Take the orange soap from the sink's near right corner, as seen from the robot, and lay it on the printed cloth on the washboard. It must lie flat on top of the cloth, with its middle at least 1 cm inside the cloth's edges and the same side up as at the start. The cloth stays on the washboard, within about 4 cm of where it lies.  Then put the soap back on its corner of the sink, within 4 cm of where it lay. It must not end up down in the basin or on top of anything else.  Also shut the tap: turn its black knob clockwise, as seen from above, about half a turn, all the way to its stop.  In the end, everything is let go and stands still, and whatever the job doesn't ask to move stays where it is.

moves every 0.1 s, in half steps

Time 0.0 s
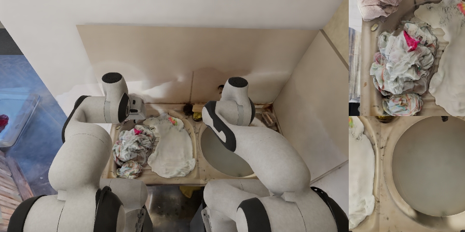C555 R560706382503600499600497504079e563619267 L446704382500600501600500503078e449619266

R523508495497500501489
R545518491494498500489
R562526489492498499500
R562526490492498499500
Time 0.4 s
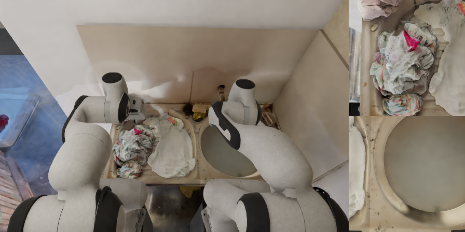C555 R568709380503600495600498505066e563619268 L446704382500600501600500503078e449619266

R562524490493498502500
R564524489493498502500
R562526490494498500500
R562526490492498499500
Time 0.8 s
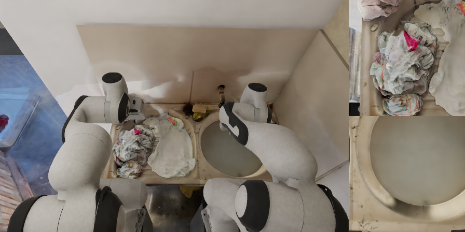C555 R582715377502599489600499506066e563617273 L446704382500600501600500503078e449619266

R562526490491498501500
R566524492491498501500
R563522493494498500500
R564524491494498500500
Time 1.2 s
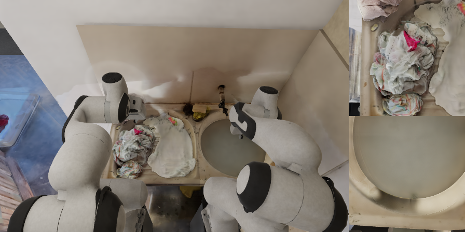C555 R594719374501599483600500507066e564615279 L446704382500600501600500503078e449619266

R562524489494498500500
R564526491491498501500
R564524491491496501500
R566524492492496499500
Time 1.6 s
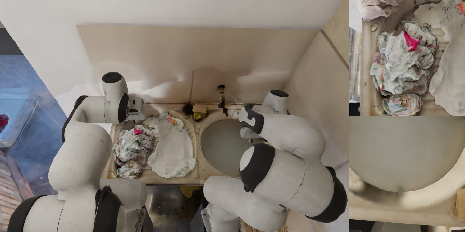C555 R608725371501597477600502509066e567613289 L446704382500600501600500503078e449619266

R564524491494498500500
R562526490492498499500
R562530489491498501500
R562530489492498499500
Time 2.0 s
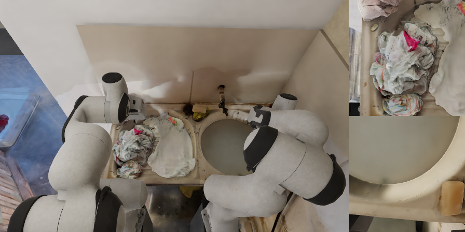C555 R619730369500596471599502510066e570613298 L446704382500600501600500503078e449619266

R561532488494498500500
R558530489494498500500
R535520495
R527520494496498501500
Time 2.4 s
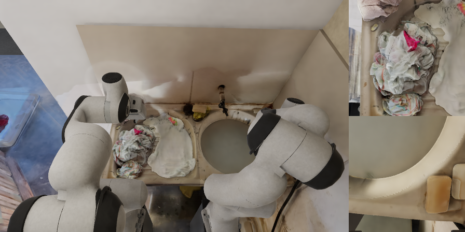C555 R630736366500594467599504511066e574614308 L446704382500600501600500503078e449619266

R523522493
R530528491
R525520495
R512514495
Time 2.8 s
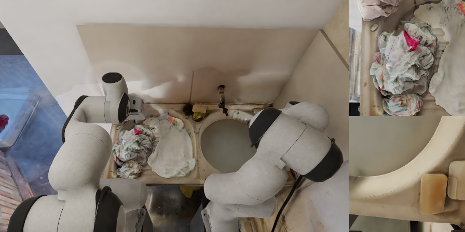C555 R634740365500594466599504511066e576615312 L446704382500600501600500503078e449619266

R508514496
R506518494
R504516495
R504514495
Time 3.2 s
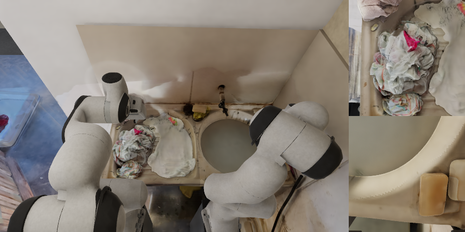C555 R635743363500594466599504511066e577615314 L446704382500600501600500503078e449619266

R506514496
R506514496
R503508499
R502504501
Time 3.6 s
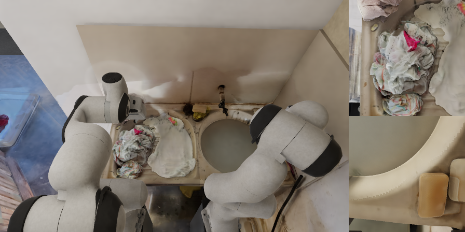C555 R636745363500594466599504511066e577615316 L446704382500600501600500503078e449619266

hold
hold
R511526497498500493513
R519548493495502488513
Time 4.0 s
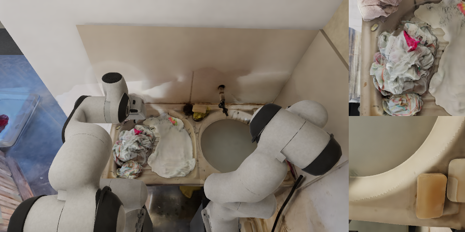C555 R637748362502594465599501511074e578616318 L446704382500600501600500503078e449619266

R526568490493502483507
R526566491495500484500
R526564490495500482500
R523562486495502484500
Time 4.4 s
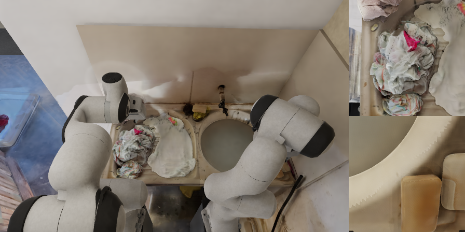C555 R642762360513591461599490510078e583622331 L446704382500600501600500503078e449619266

R515538492497500489500
R510528495
R509526490
R509538486
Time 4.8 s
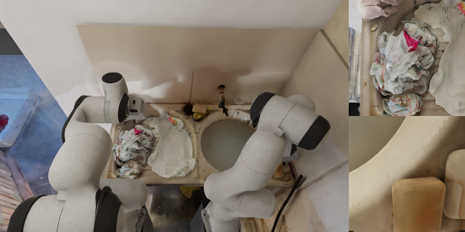C555 R644769357516590460599487510078e586626338 L446704382500600501600500503078e449619266

R509532490
R508520494
R506514496
R504516495
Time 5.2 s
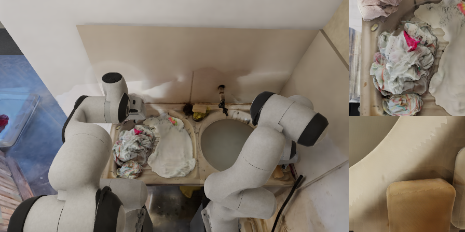C555 R645774356516591461599487510078e588629342 L446704382500600501600500503078e449619266

R504514495
R506514496
R506514496
R505512497
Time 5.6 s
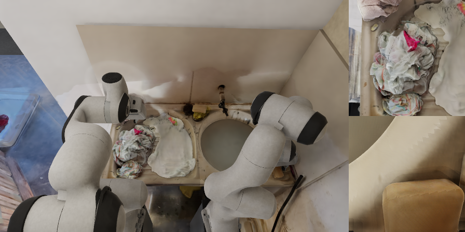C555 R645776355516591461599487510078e589630344 L446704382500600501600500503078e449619266

R502506501
hold
hold
hold
hold
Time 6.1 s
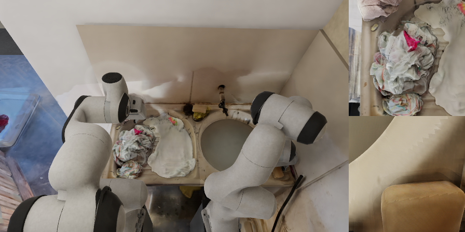C555 R645777355516591461599487510078e589631344 L446704382500600501600500503078e449619266

R500500500499500497464
R500500500499500497464
R500500500500500500480
R501500498500500500492
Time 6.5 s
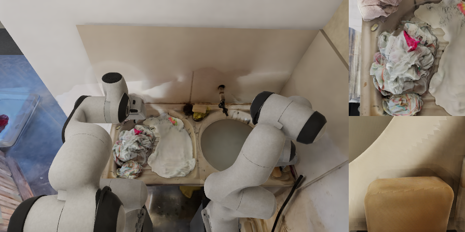C555 R645777355517590460599486510051e589631344 L446704382500600501600500503078e449619266

R501500498500500500492
R501500498500500500492
R495478509
R492456518
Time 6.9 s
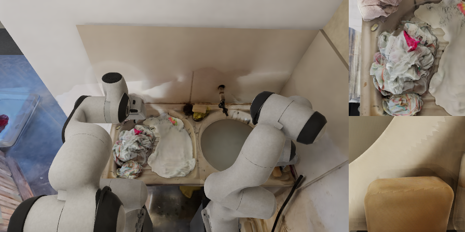C555 R645775356517590460599486510051e588630343 L446704382500600501600500503078e449619266

R479438527
R471440526
R453462523
R442474523
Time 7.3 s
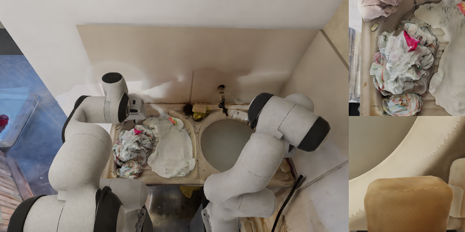C555 R640765361517590461598486510051e583623335 L446704382500600501600500503078e449619266

R431490518
R432494516
R434498515
R434496517497502501490
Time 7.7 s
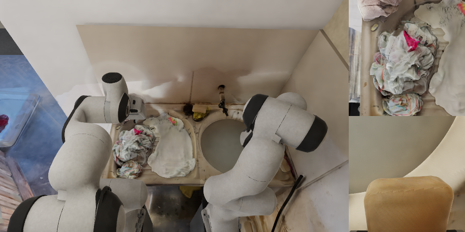C555 R624764364517590460599486510051e578621332 L446704382500600501600500503078e449619266

R432496516
R432496516
R432498514
R433496512
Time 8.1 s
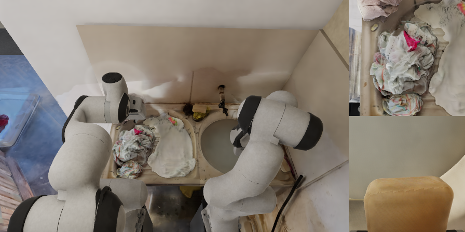C555 R610764368516590459599487510051e574620331 L446704382500600501600500503078e449619266

R434496515
R434496517
R432496516497500501490
R432496514
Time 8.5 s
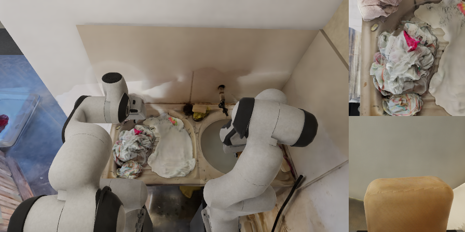C555 R598764370516590459599487510051e570619331 L446704382500600501600500503078e449619266

R432496516
R434496517
R432498514
R434496515
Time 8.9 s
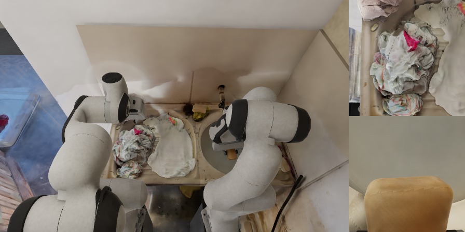C555 R582764374516590458599487510051e565619332 L446704382500600501600500503078e449619266

R434496517497502501490
R434496517
R433498518
R434500517
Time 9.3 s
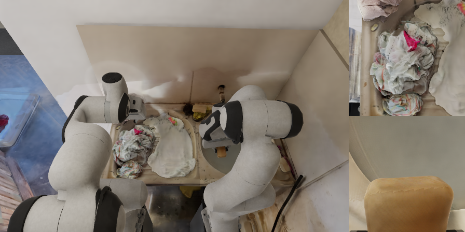C555 R570764377515589458599488510051e562619333 L446704382500600501600500503078e449619266

R434500517
R434498517
R434498517497500501490
R434498517
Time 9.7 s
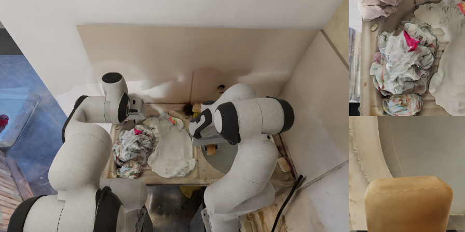C555 R555764380515589457599489510051e557621335 L446704382500600501600500503078e449619266

R434500517
R432500516
R432498516
R434498517
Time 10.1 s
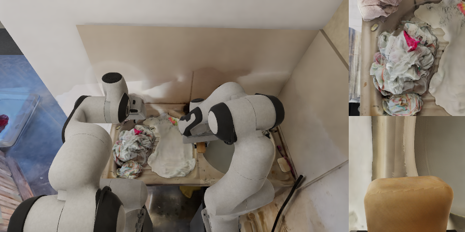C555 R541764383515589457599489510051e553622338 L446704382500600501600500503078e449619266

R434498517497502501490
R434500517
R433500518
R434502517
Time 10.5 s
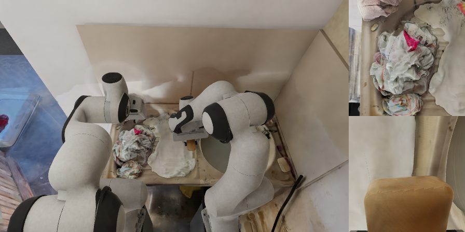C555 R529765386514589456599489510051e549625341 L446704382500600501600500503078e449619266

R434510515
R436518515
R443532513
R452538512
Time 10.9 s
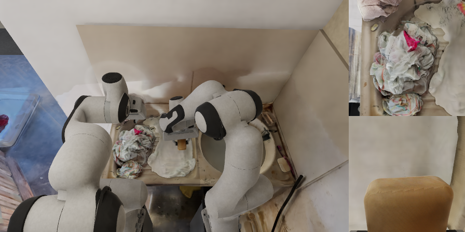C555 R516769389514589456599489510051e544629346 L446704382500600501600500503078e449619266

R472526508
R486526506
R492526504
R491536503
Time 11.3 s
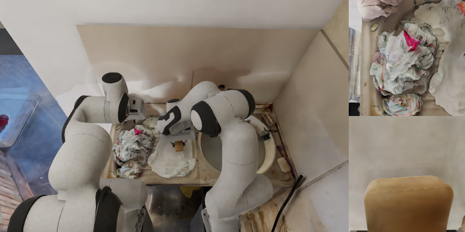C555 R512777389514588456599489510051e541634352 L446704382500600501600500503078e449619266

R491528503
R494516504
R497512503
R499514504
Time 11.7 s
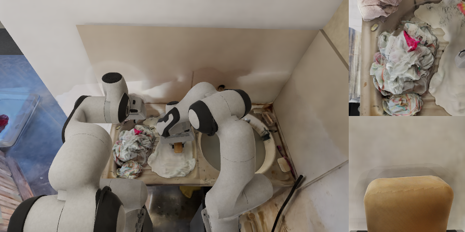C555 R511781389514588455599490510051e540638354 L446704382500600501600500503078e449619266

R499514504
R499512504
R499512502
R497510503
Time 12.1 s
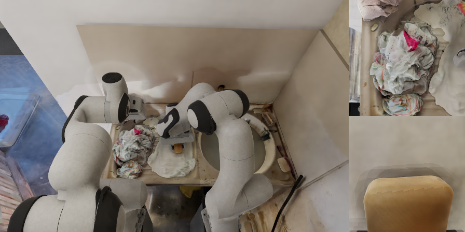C555 R511784389514588455599490510051e539640356 L446704382500600501600500503078e449619266

R497502503
R499498504
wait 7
R500504500
R500512500
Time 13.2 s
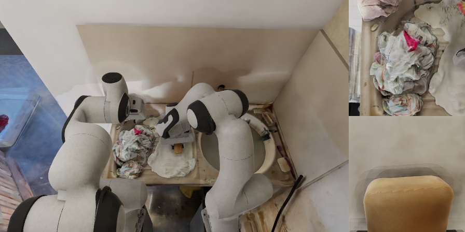C555 R511784390514589456599489510051e539640356 L446704382500600501600500503078e449619266

R498512499
R497516501
R499516502
R500500500
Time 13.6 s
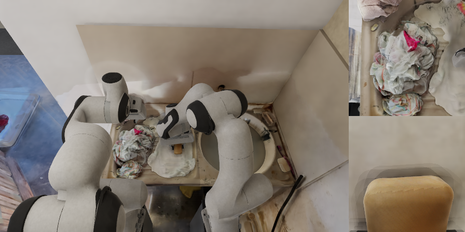C555 R511786390514588456599489510051e538641357 L446704382500600501600500503078e449619266

R500500500
hold
hold
R501502498500500500519
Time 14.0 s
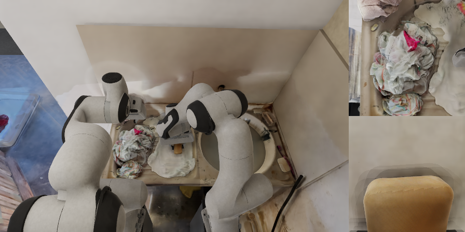C555 R511785390514589456599489510051e539641357 L446704382500600501600500503078e449619266

R501502498500500500519
R501502498500500500516
hold
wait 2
R500478500
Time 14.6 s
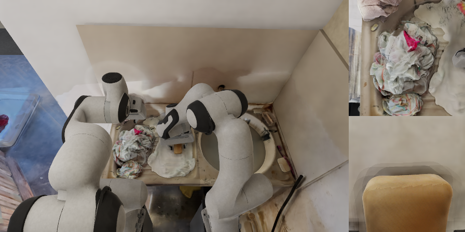C555 R511785390514589456599489510070e539641357 L446704382500600501600500503078e449619266

R500454500
R500422500
R499410497
R499448496
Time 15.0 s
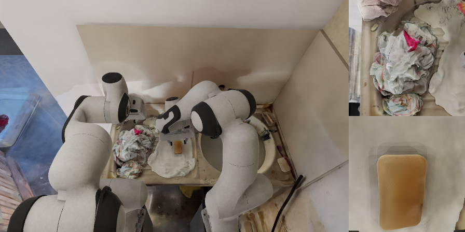C555 R511771390515589456599489510070e541633349 L446704382500600501600500503078e449619266

R501486496
R501512496
R499504502
R499496502
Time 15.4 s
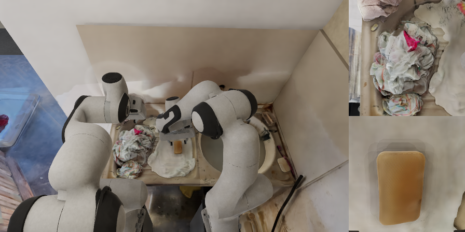C555 R511771390514589456599489510070e542632349 L446704382500600501600500503078e449619266

R500496500
hold
hold
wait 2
R499522502499506508500
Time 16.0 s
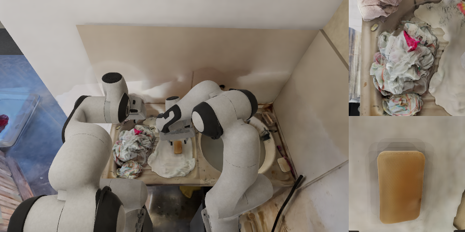C555 R511771390513589456599490509070e542632349 L446704382500600501600500503078e449619266

R497542501499512516500
R501540503500508515500
R499532502499504508500
R493524502
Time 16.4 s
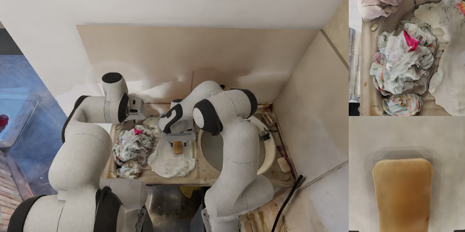C555 R511778390503589454600498504070e543635353 L446704382500600501600500503078e449619266

R496532501501502504500
R499532502
R499514504
R497510503
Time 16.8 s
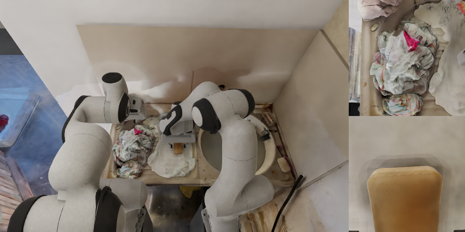C555 R511782390502589455600500503070e543638356 L446704382500600501600500503078e449619266

R497514501
R499520502
R499520504
R499518504
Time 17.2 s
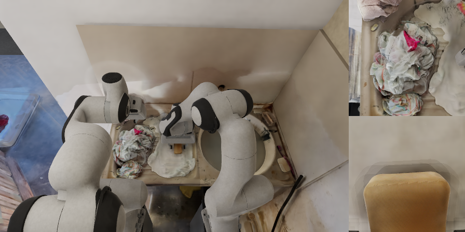C555 R510785390501589454600500503070e543640357 L446704382500600501600500503078e449619266

R501512503
R501508503500500500472
R501502504500500500472
R499502502500500500488
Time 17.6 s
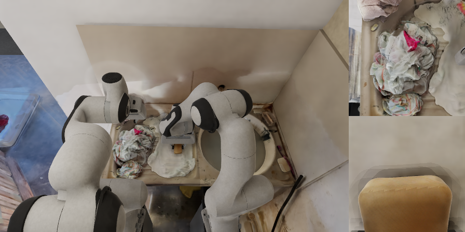C555 R510786390501589454600500503049e542640358 L446704382500600501600500503078e449619266

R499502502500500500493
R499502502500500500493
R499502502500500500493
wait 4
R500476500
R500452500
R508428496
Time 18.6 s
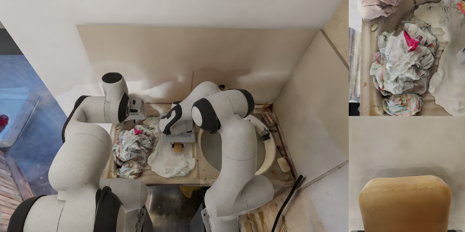C555 R510780391501589454600500503049e543637355 L446704382500600501600500503078e449619266

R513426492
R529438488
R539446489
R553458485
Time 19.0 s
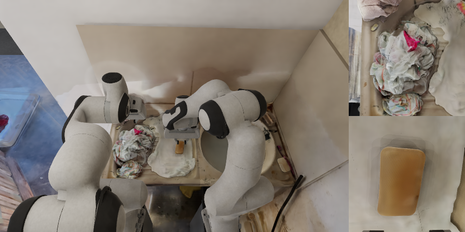C555 R517768389501589454600500503037e548629346 L446704382500600501600500503078e449619266

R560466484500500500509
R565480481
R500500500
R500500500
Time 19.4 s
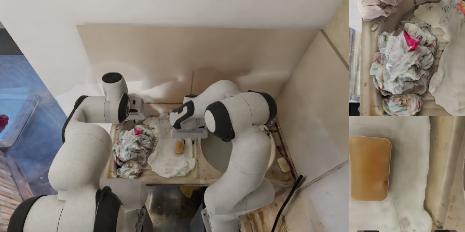C555 R525764387501589454600501502041e551625342 L446704382500600501600500503078e449619266

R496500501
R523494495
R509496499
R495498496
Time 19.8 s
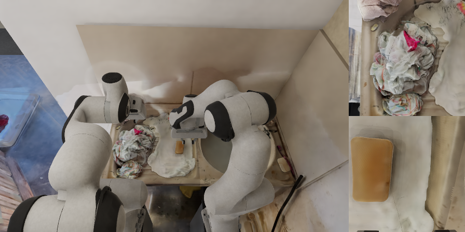C555 R524764388501589454600501503041e551625342 L446704382500600501600500503078e449619266

hold
R504498499
hold
hold
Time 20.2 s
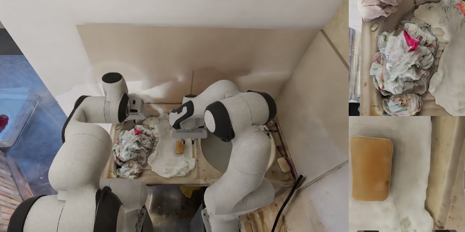C555 R525764387501589454600500503041e551625342 L446704382500600501600500503078e449619266

hold
hold
hold
R482520505500512500528
R465538510500522500528
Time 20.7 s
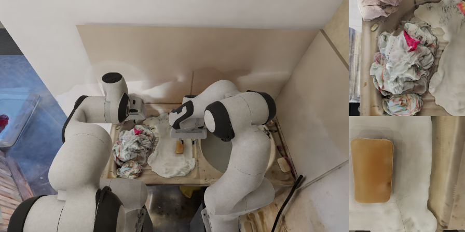C555 R523766388499589454600500497061e550626343 L446704382500600501600500503078e449619266

R454556513502524501516
R458554514503522499500
R474530509502512501500
R485526508
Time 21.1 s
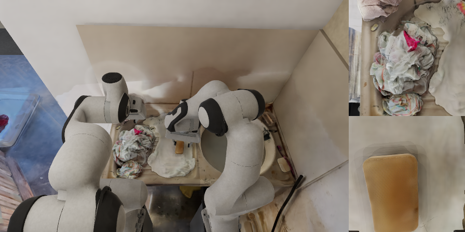C555 R516774389494589456599499485069e548631350 L446704382500600501600500503078e449619266

R490530505
R488538505
R488534505
R494514506
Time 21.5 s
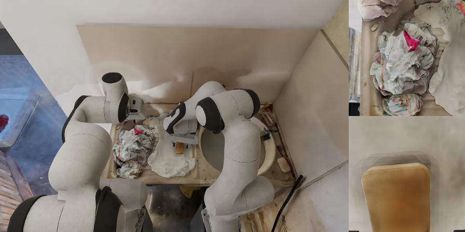C555 R514781390494589456599500485069e546636355 L446704382500600501600500503078e449619266

R499512504
R499514502
R499520502
R499520504
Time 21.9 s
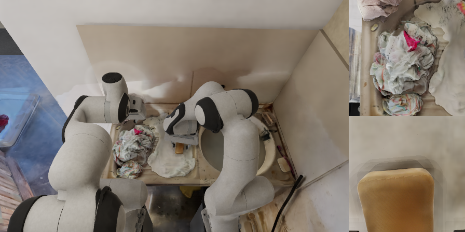C555 R514783390494589456599500485069e546637356 L446704382500600501600500503078e449619266

R499518504
R499518502
R499512502
R499506502500500500473
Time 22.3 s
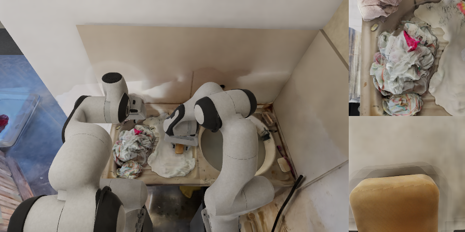C555 R514785390493589456599500485062e545639358 L446704382500600501600500503078e449619266

R499502504500500500473
R499502502500500500488
R499502502500500500493
R499502502500500500493
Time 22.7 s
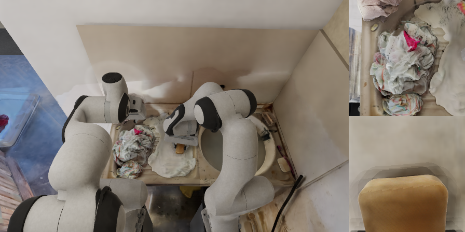C555 R514785390493589456599500485050e545639358 L446704382500600501600500503078e449619266

R499502502500500500493
hold
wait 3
R500476500
R500450500
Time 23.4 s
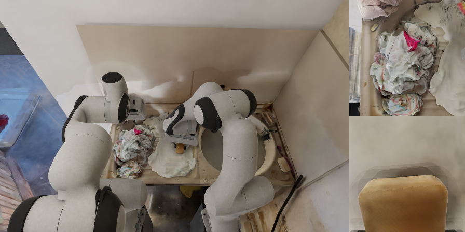C555 R514783390493589456599500485050e545638356 L446704382500600501600500503078e449619266

R508426496
R515424492
R533440488
R544446489
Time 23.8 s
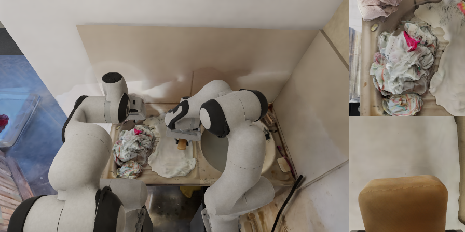C555 R516771390493589456599500485050e548629348 L446704382500600501600500503078e449619266

R557458485
R564466483
R569482480
R569490480501498498490
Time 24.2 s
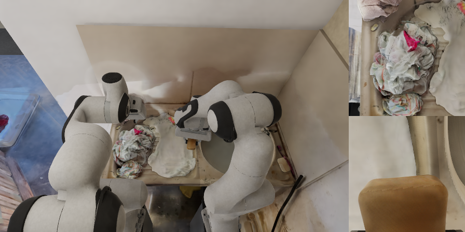C555 R531764387493589455599500485050e554623340 L446704382500600501600500503078e449619266

R569494480501496498490
R569496482503494499490
R571498483502494501490
R571498481502494501490
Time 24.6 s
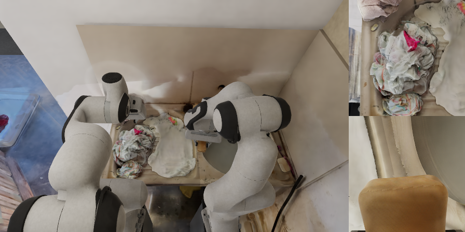C555 R543764384495589456599500488049e557621337 L446704382500600501600500503078e449619266

R569498480503494499490
R569496482503494499490
R567498482503494499490
R571498483503494499490
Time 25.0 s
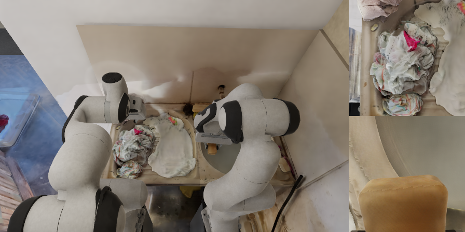C555 R559764380497590456600500493049e562620334 L446704382500600501600500503078e449619266

R569498480
R569498480500494500490
R569498482502494501490
R569498482503494499490
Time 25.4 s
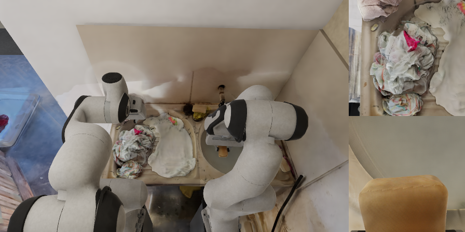C555 R572764377498590456600500496049e565619333 L446704382500600501600500503078e449619266

R567496480503494499490
R567498480503494499490
R569498482502494501490
R569498482502494501490
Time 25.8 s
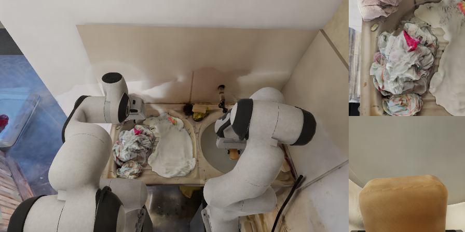C555 R588763373500591457600500500049e569619331 L446704382500600501600500503078e449619266

R567498482501494498490
R566498483501494498490
R566500483502494501490
R570500485502494501490
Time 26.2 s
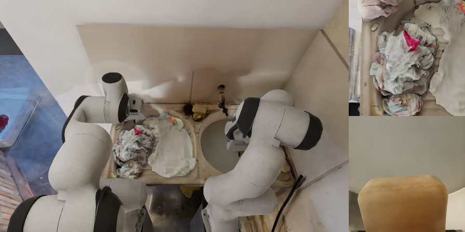C555 R602763369501591458600501504049e573619330 L446704382500600501600500503078e449619266

R571502483
R568500484501494498490
R566500483503494499490
R567500482503494499490
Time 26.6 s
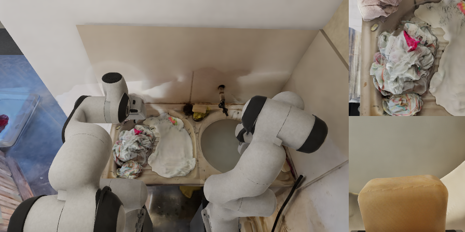C555 R617763366503591459600500508049e577620331 L446704382500600501600500503078e449619266

R569500482
R568500486
R566504485
R564506483
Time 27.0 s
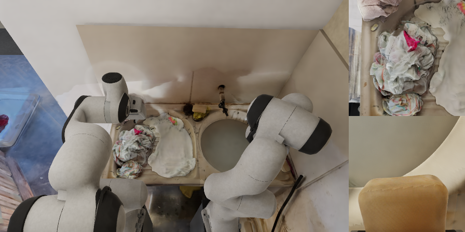C555 R631763363504591459600500509049e582622332 L446704382500600501600500503078e449619266

R562516478
R556522476
R532520485
R516522488
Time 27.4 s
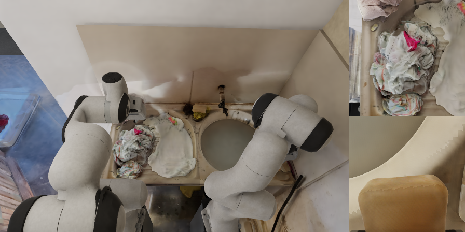C555 R640767358504591459600500509049e587625336 L446704382500600501600500503078e449619266

R508524488
R512530483
R511524485
R506512494
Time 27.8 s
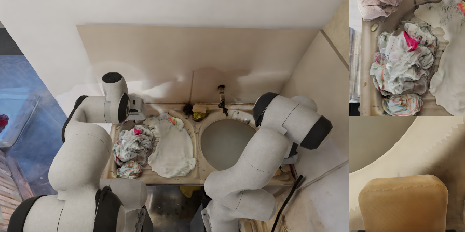C555 R642772356504591459600500509049e589628339 L446704382500600501600500503078e449619266

R501510496
R502512494
R502516492
R502514494
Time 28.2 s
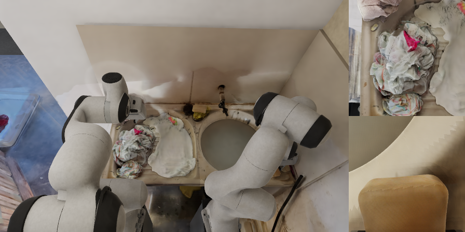C555 R643775355504591459600500509049e590629341 L446704382500600501600500503078e449619266

R500512494
R499510496
R499506497
hold
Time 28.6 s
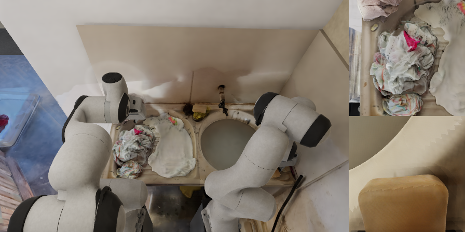C555 R643776354504591459600500509049e591630342 L446704382500600501600500503078e449619266

hold
hold
hold
R499500497500500500514
R499500497500500500514
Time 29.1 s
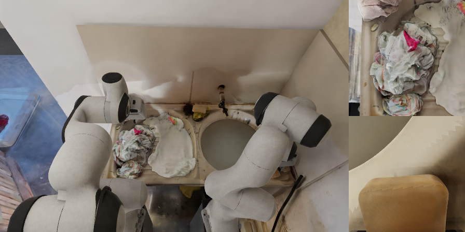C555 R643777354504591459600500509050e591630342 L446704382500600501600500503078e449619266

R498500499500500500512
R499498502
hold
hold
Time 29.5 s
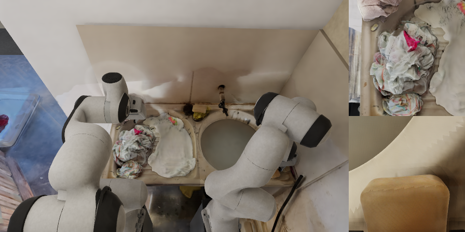C555 R643776354504591460600500509063e591629341 L446704382500600501600500503078e449619266

R499476508
R500452521
R497434530501486504500
R493436529500472506500
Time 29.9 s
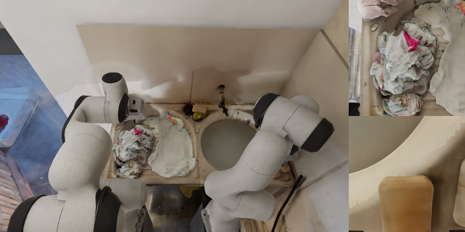C555 R642767359505592460599501517063e587625335 L446704382500600501600500503078e449619266

R487444527502468507500
R482446530502468507500
R477448533504470508500
R473450533502470507500
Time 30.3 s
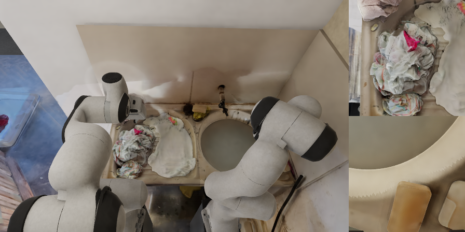C555 R639756365509593464593505537063e582620327 L446704382500600501600500503078e449619266

R466454533501468509500
R464454535502468507500
R466456535504470508478
R464456533503470509478
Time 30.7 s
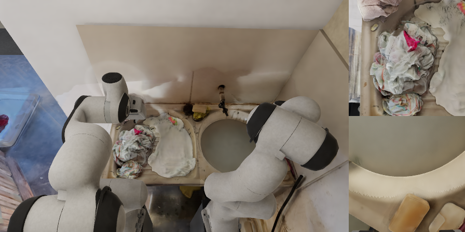C555 R632745373513594469579509561039e576616318 L446704382500600501600500503078e449619266

R464456535501470509494
R463456536501470509510
R463456536504468508500
R466456535503468509500
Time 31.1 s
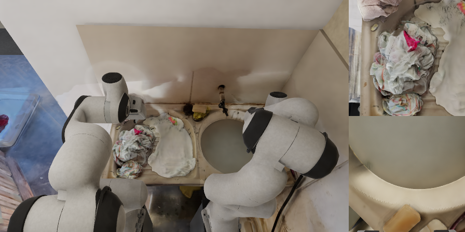C555 R624736381515595474562511578040e572614311 L446704382500600501600500503078e449619266

R464456535503470509500
R462458538501470509500
R462460540502468507500
R460462540501470509500
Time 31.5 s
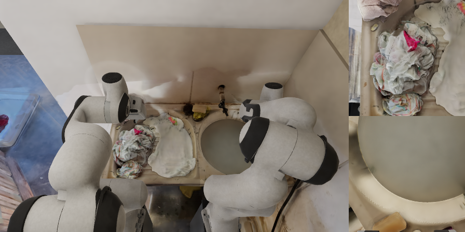C555 R617727388516597480541512590040e569613307 L446704382500600501600500503078e449619266

R460462540503470509500
R461464542503468509500
R459468543503468509500
R456472545501470509500
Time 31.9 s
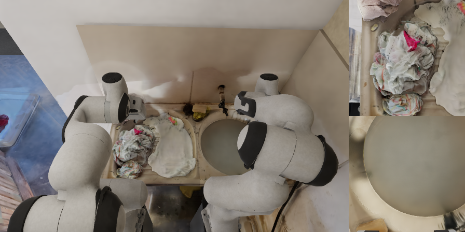C555 R610721396515598485520512597040e568613305 L446704382500600501600500503078e449619266

R458472547501470509500
R458474547501470509500
R457480549501468509500
R456484551501468509500
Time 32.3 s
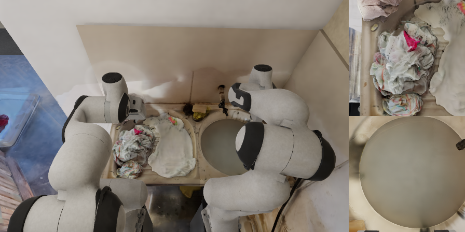C555 R601715406512599490496511599040e567613306 L446704382500600501600500503078e449619266

R456486553503470509500
R456486551503470509500
R456490551501468509500
R455494555501468509500
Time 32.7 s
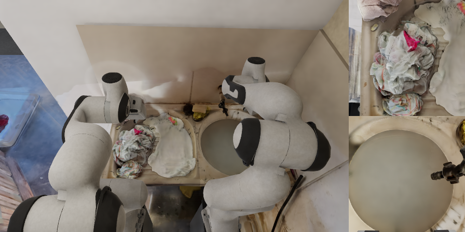C555 R590712417508600495469507595040e566613311 L446704382500600501600500503078e449619266

R455498555501468509500
R458498554503470509500
R473500531503484505500
R478502529501486504500
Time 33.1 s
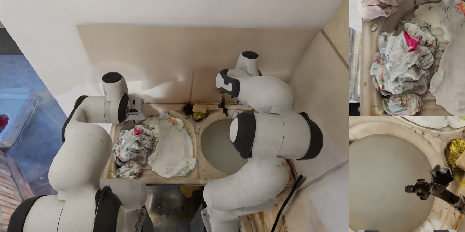C555 R583711426505600498454504589040e566614317 L446704382500600501600500503078e449619266

R476504528501482504500
R472504535502482507500
R481504526501488504500
R488502519501490503500
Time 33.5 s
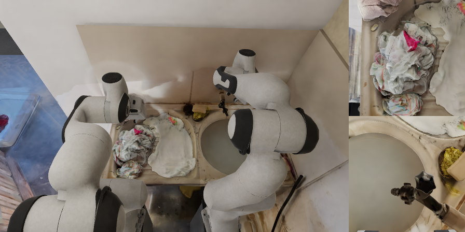C555 R580712431502600499444502583040e565615321 L446704382500600501600500503078e449619266

R484500518501490503500
R484502516501492504500
R489504515501492504500
R491504514501492503500
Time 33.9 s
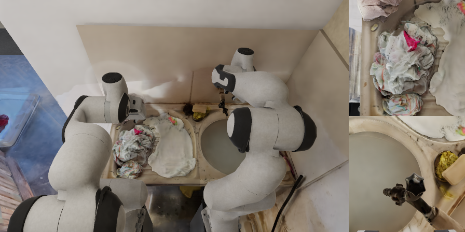C555 R577712433501600500439501579040e565616323 L446704382500600501600500503078e449619266

R487502515501492503500
R487502515501494503500
R493502510
R496502505
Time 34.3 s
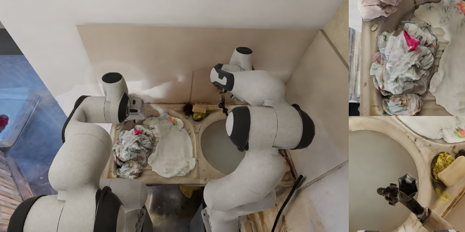C555 R576712435501600500436500577040e565616324 L446704382500600501600500503078e449619266

R497502503
hold
hold
hold
hold
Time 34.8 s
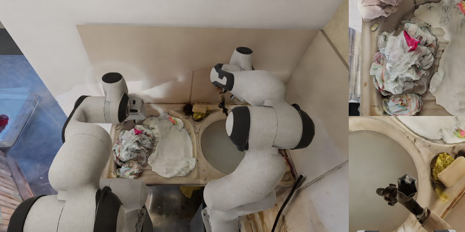C555 R575712435500600500436500577040e564616324 L446704382500600501600500503078e449619266

hold
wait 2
R487510489500498500500
R475522479498496499500
R467534471500494500500
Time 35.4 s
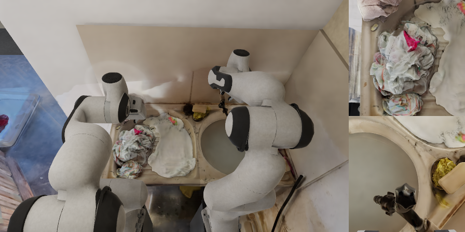C555 R572715433500600499434500575040e564616324 L446704382500600501600500503078e449619266

R473532472
R485520482500498500500
R492520491
R497522497
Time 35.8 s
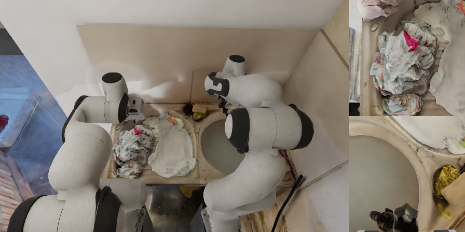C555 R569720430500600499433500574040e563616324 L446704382500600501600500503078e449619266

R497528497
R495522496
R497512497
R499512497
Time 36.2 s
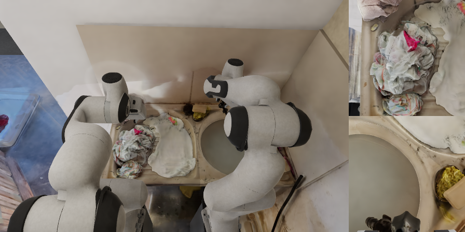C555 R568724430500600499433500574040e563617326 L446704382500600501600500503078e449619266

R501514498
R500516500
R500514500
R501510498
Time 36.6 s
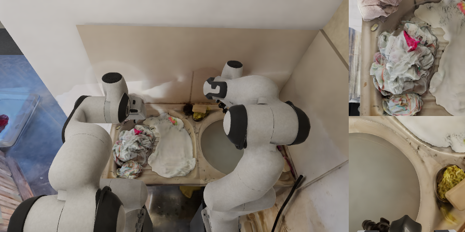C555 R568727430500600499433501574040e563617327 L446704382500600501600500503078e449619266

R499504497
hold
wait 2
R501500498500500500495
R501500498500500500495
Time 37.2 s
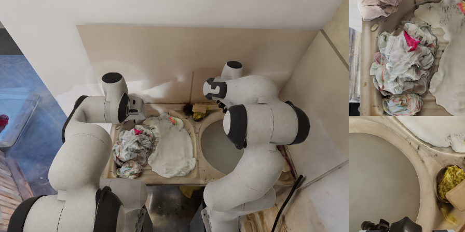C555 R568728430500600499433501574034e563617327 L446704382500600501600500503078e449619266

R501500498500500500495
R500500500502498501495
R500500500502498501495
R501500498500500500495
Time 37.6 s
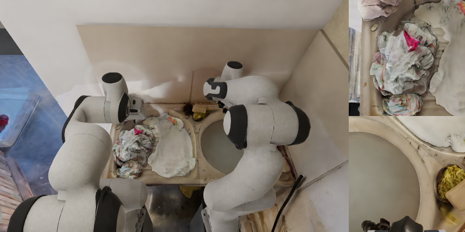C555 R568728430500600500433500574026e563617327 L446704382500600501600500503078e449619266

R500500500
hold
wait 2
R500502500500516500495
R500502500500532500508
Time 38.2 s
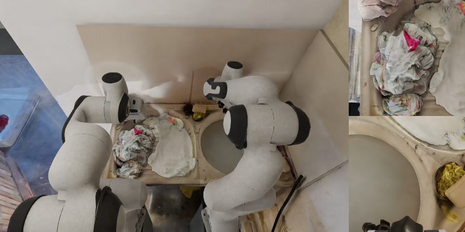C555 R568728430500600500439500580026e563617327 L446704382500600501600500503078e449619266

R500502500500554500500
R500502500500572500500
R500502500498588499500
R500502500498600499500
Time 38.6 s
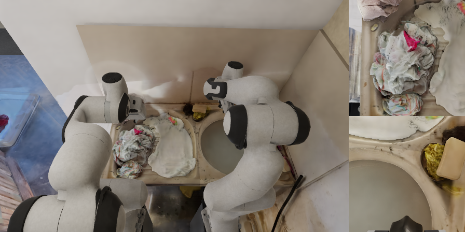C555 R568728430499600500495500600026e563617327 L446704382500600501600500503078e449619266

R500502500499602497500
R501502498499604497500
R501502498499600497500
R501502498498562499500
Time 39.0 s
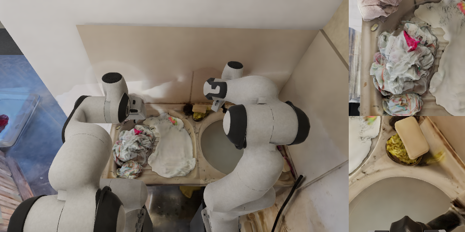C555 R569728430499600500559500581026e563617327 L446704382500600501600500503078e449619266

R499502497498562499500
R499502497498592499500
R499502497499602497500
R499502497499602497500
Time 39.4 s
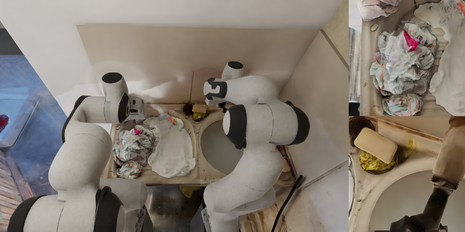C555 R569728430499600500597501523026e563617327 L446704382500600501600500503078e449619266

R499502497499602497500
R499502497498594499500
R499502497498584499500
R499502497498572499500
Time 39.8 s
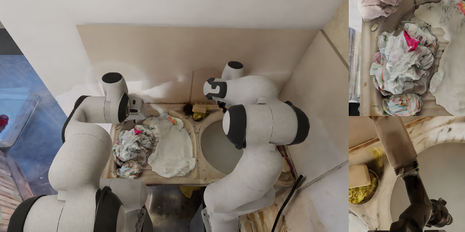C555 R569728430499600500592501461026e563617327 L446704382500600501600500503078e449619266

R499502497498564499500
R499502497498554499500
R498502499498546499500
R498502499498542499500
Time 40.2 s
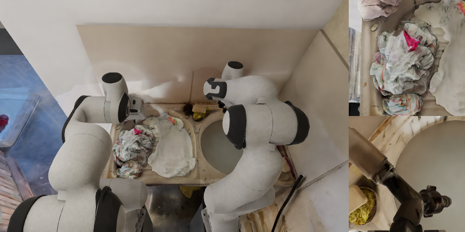C555 R569728430499600500565500424026e563617327 L446704382500600501600500503078e449619266

R498502499498538499500
R498502499500536500500
R500500500500500500500
R500500500500500500500
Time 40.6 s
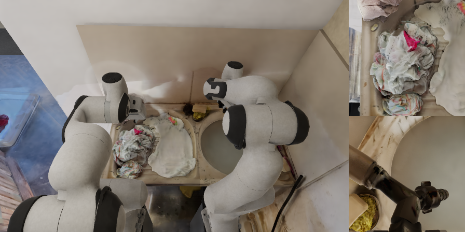C555 R569728430499600500553500415027e563617327 L446704382500600501600500503078e449619266

R500500500500510500500
hold
hold
hold
R500500500500500500517
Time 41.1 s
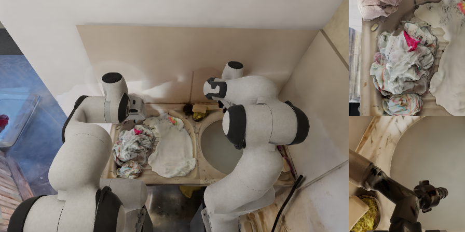C555 R569728430499600500550500414030e563617327 L446704382500600501600500503078e449619266

R500500500500500500517
R500500500500500500512
hold
hold
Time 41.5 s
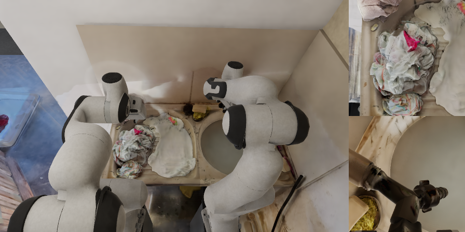C555 R569728430499600500550500414044e563617327 L446704382500600501600500503078e449619266

hold
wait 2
R500474500
R498446499
R490428493
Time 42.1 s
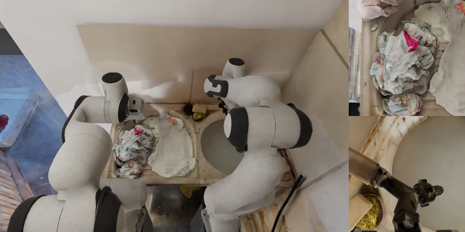C555 R568720430499600500550501414044e563616323 L446704382500600501600500503078e449619266

R481434488
R470450482
R464454480
R479474487
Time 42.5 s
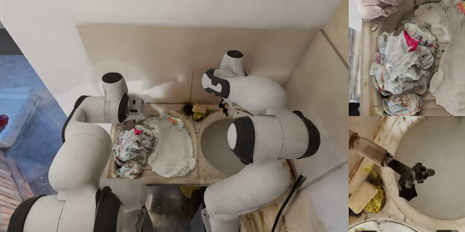C555 R562709426499600500551501414044e564614315 L446704382500600501600500503078e449619266

R496494494
R506508502
R501504503
hold
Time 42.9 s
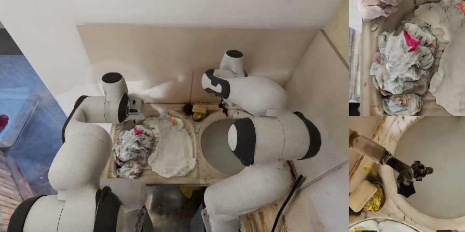C555 R562710426499600500550500414044e564614315 L446704382500600501600500503078e449619266

hold
hold
hold
hold
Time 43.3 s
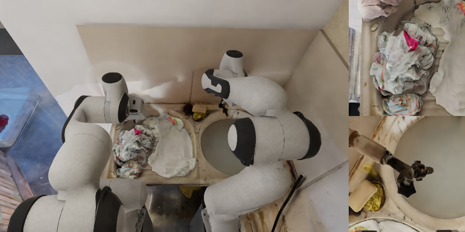C555 R562709426499600500550500414044e564614315 L446704382500600501600500503078e449619266

hold
hold
hold
hold
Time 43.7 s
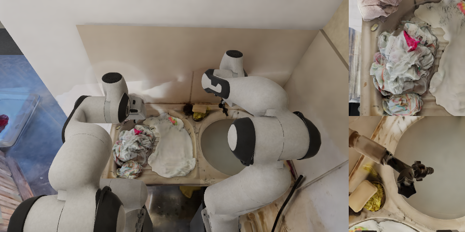C555 R562710426499600500550500414044e564614315 L446704382500600501600500503078e449619266

hold
hold
hold
hold
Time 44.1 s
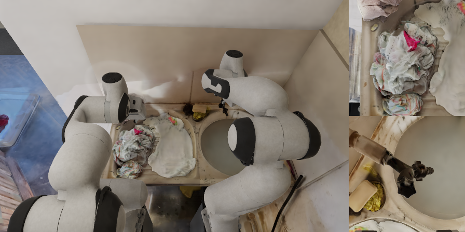C555 R562710426499600500550500414044e564614315 L446704382500600501600500503078e449619266

done
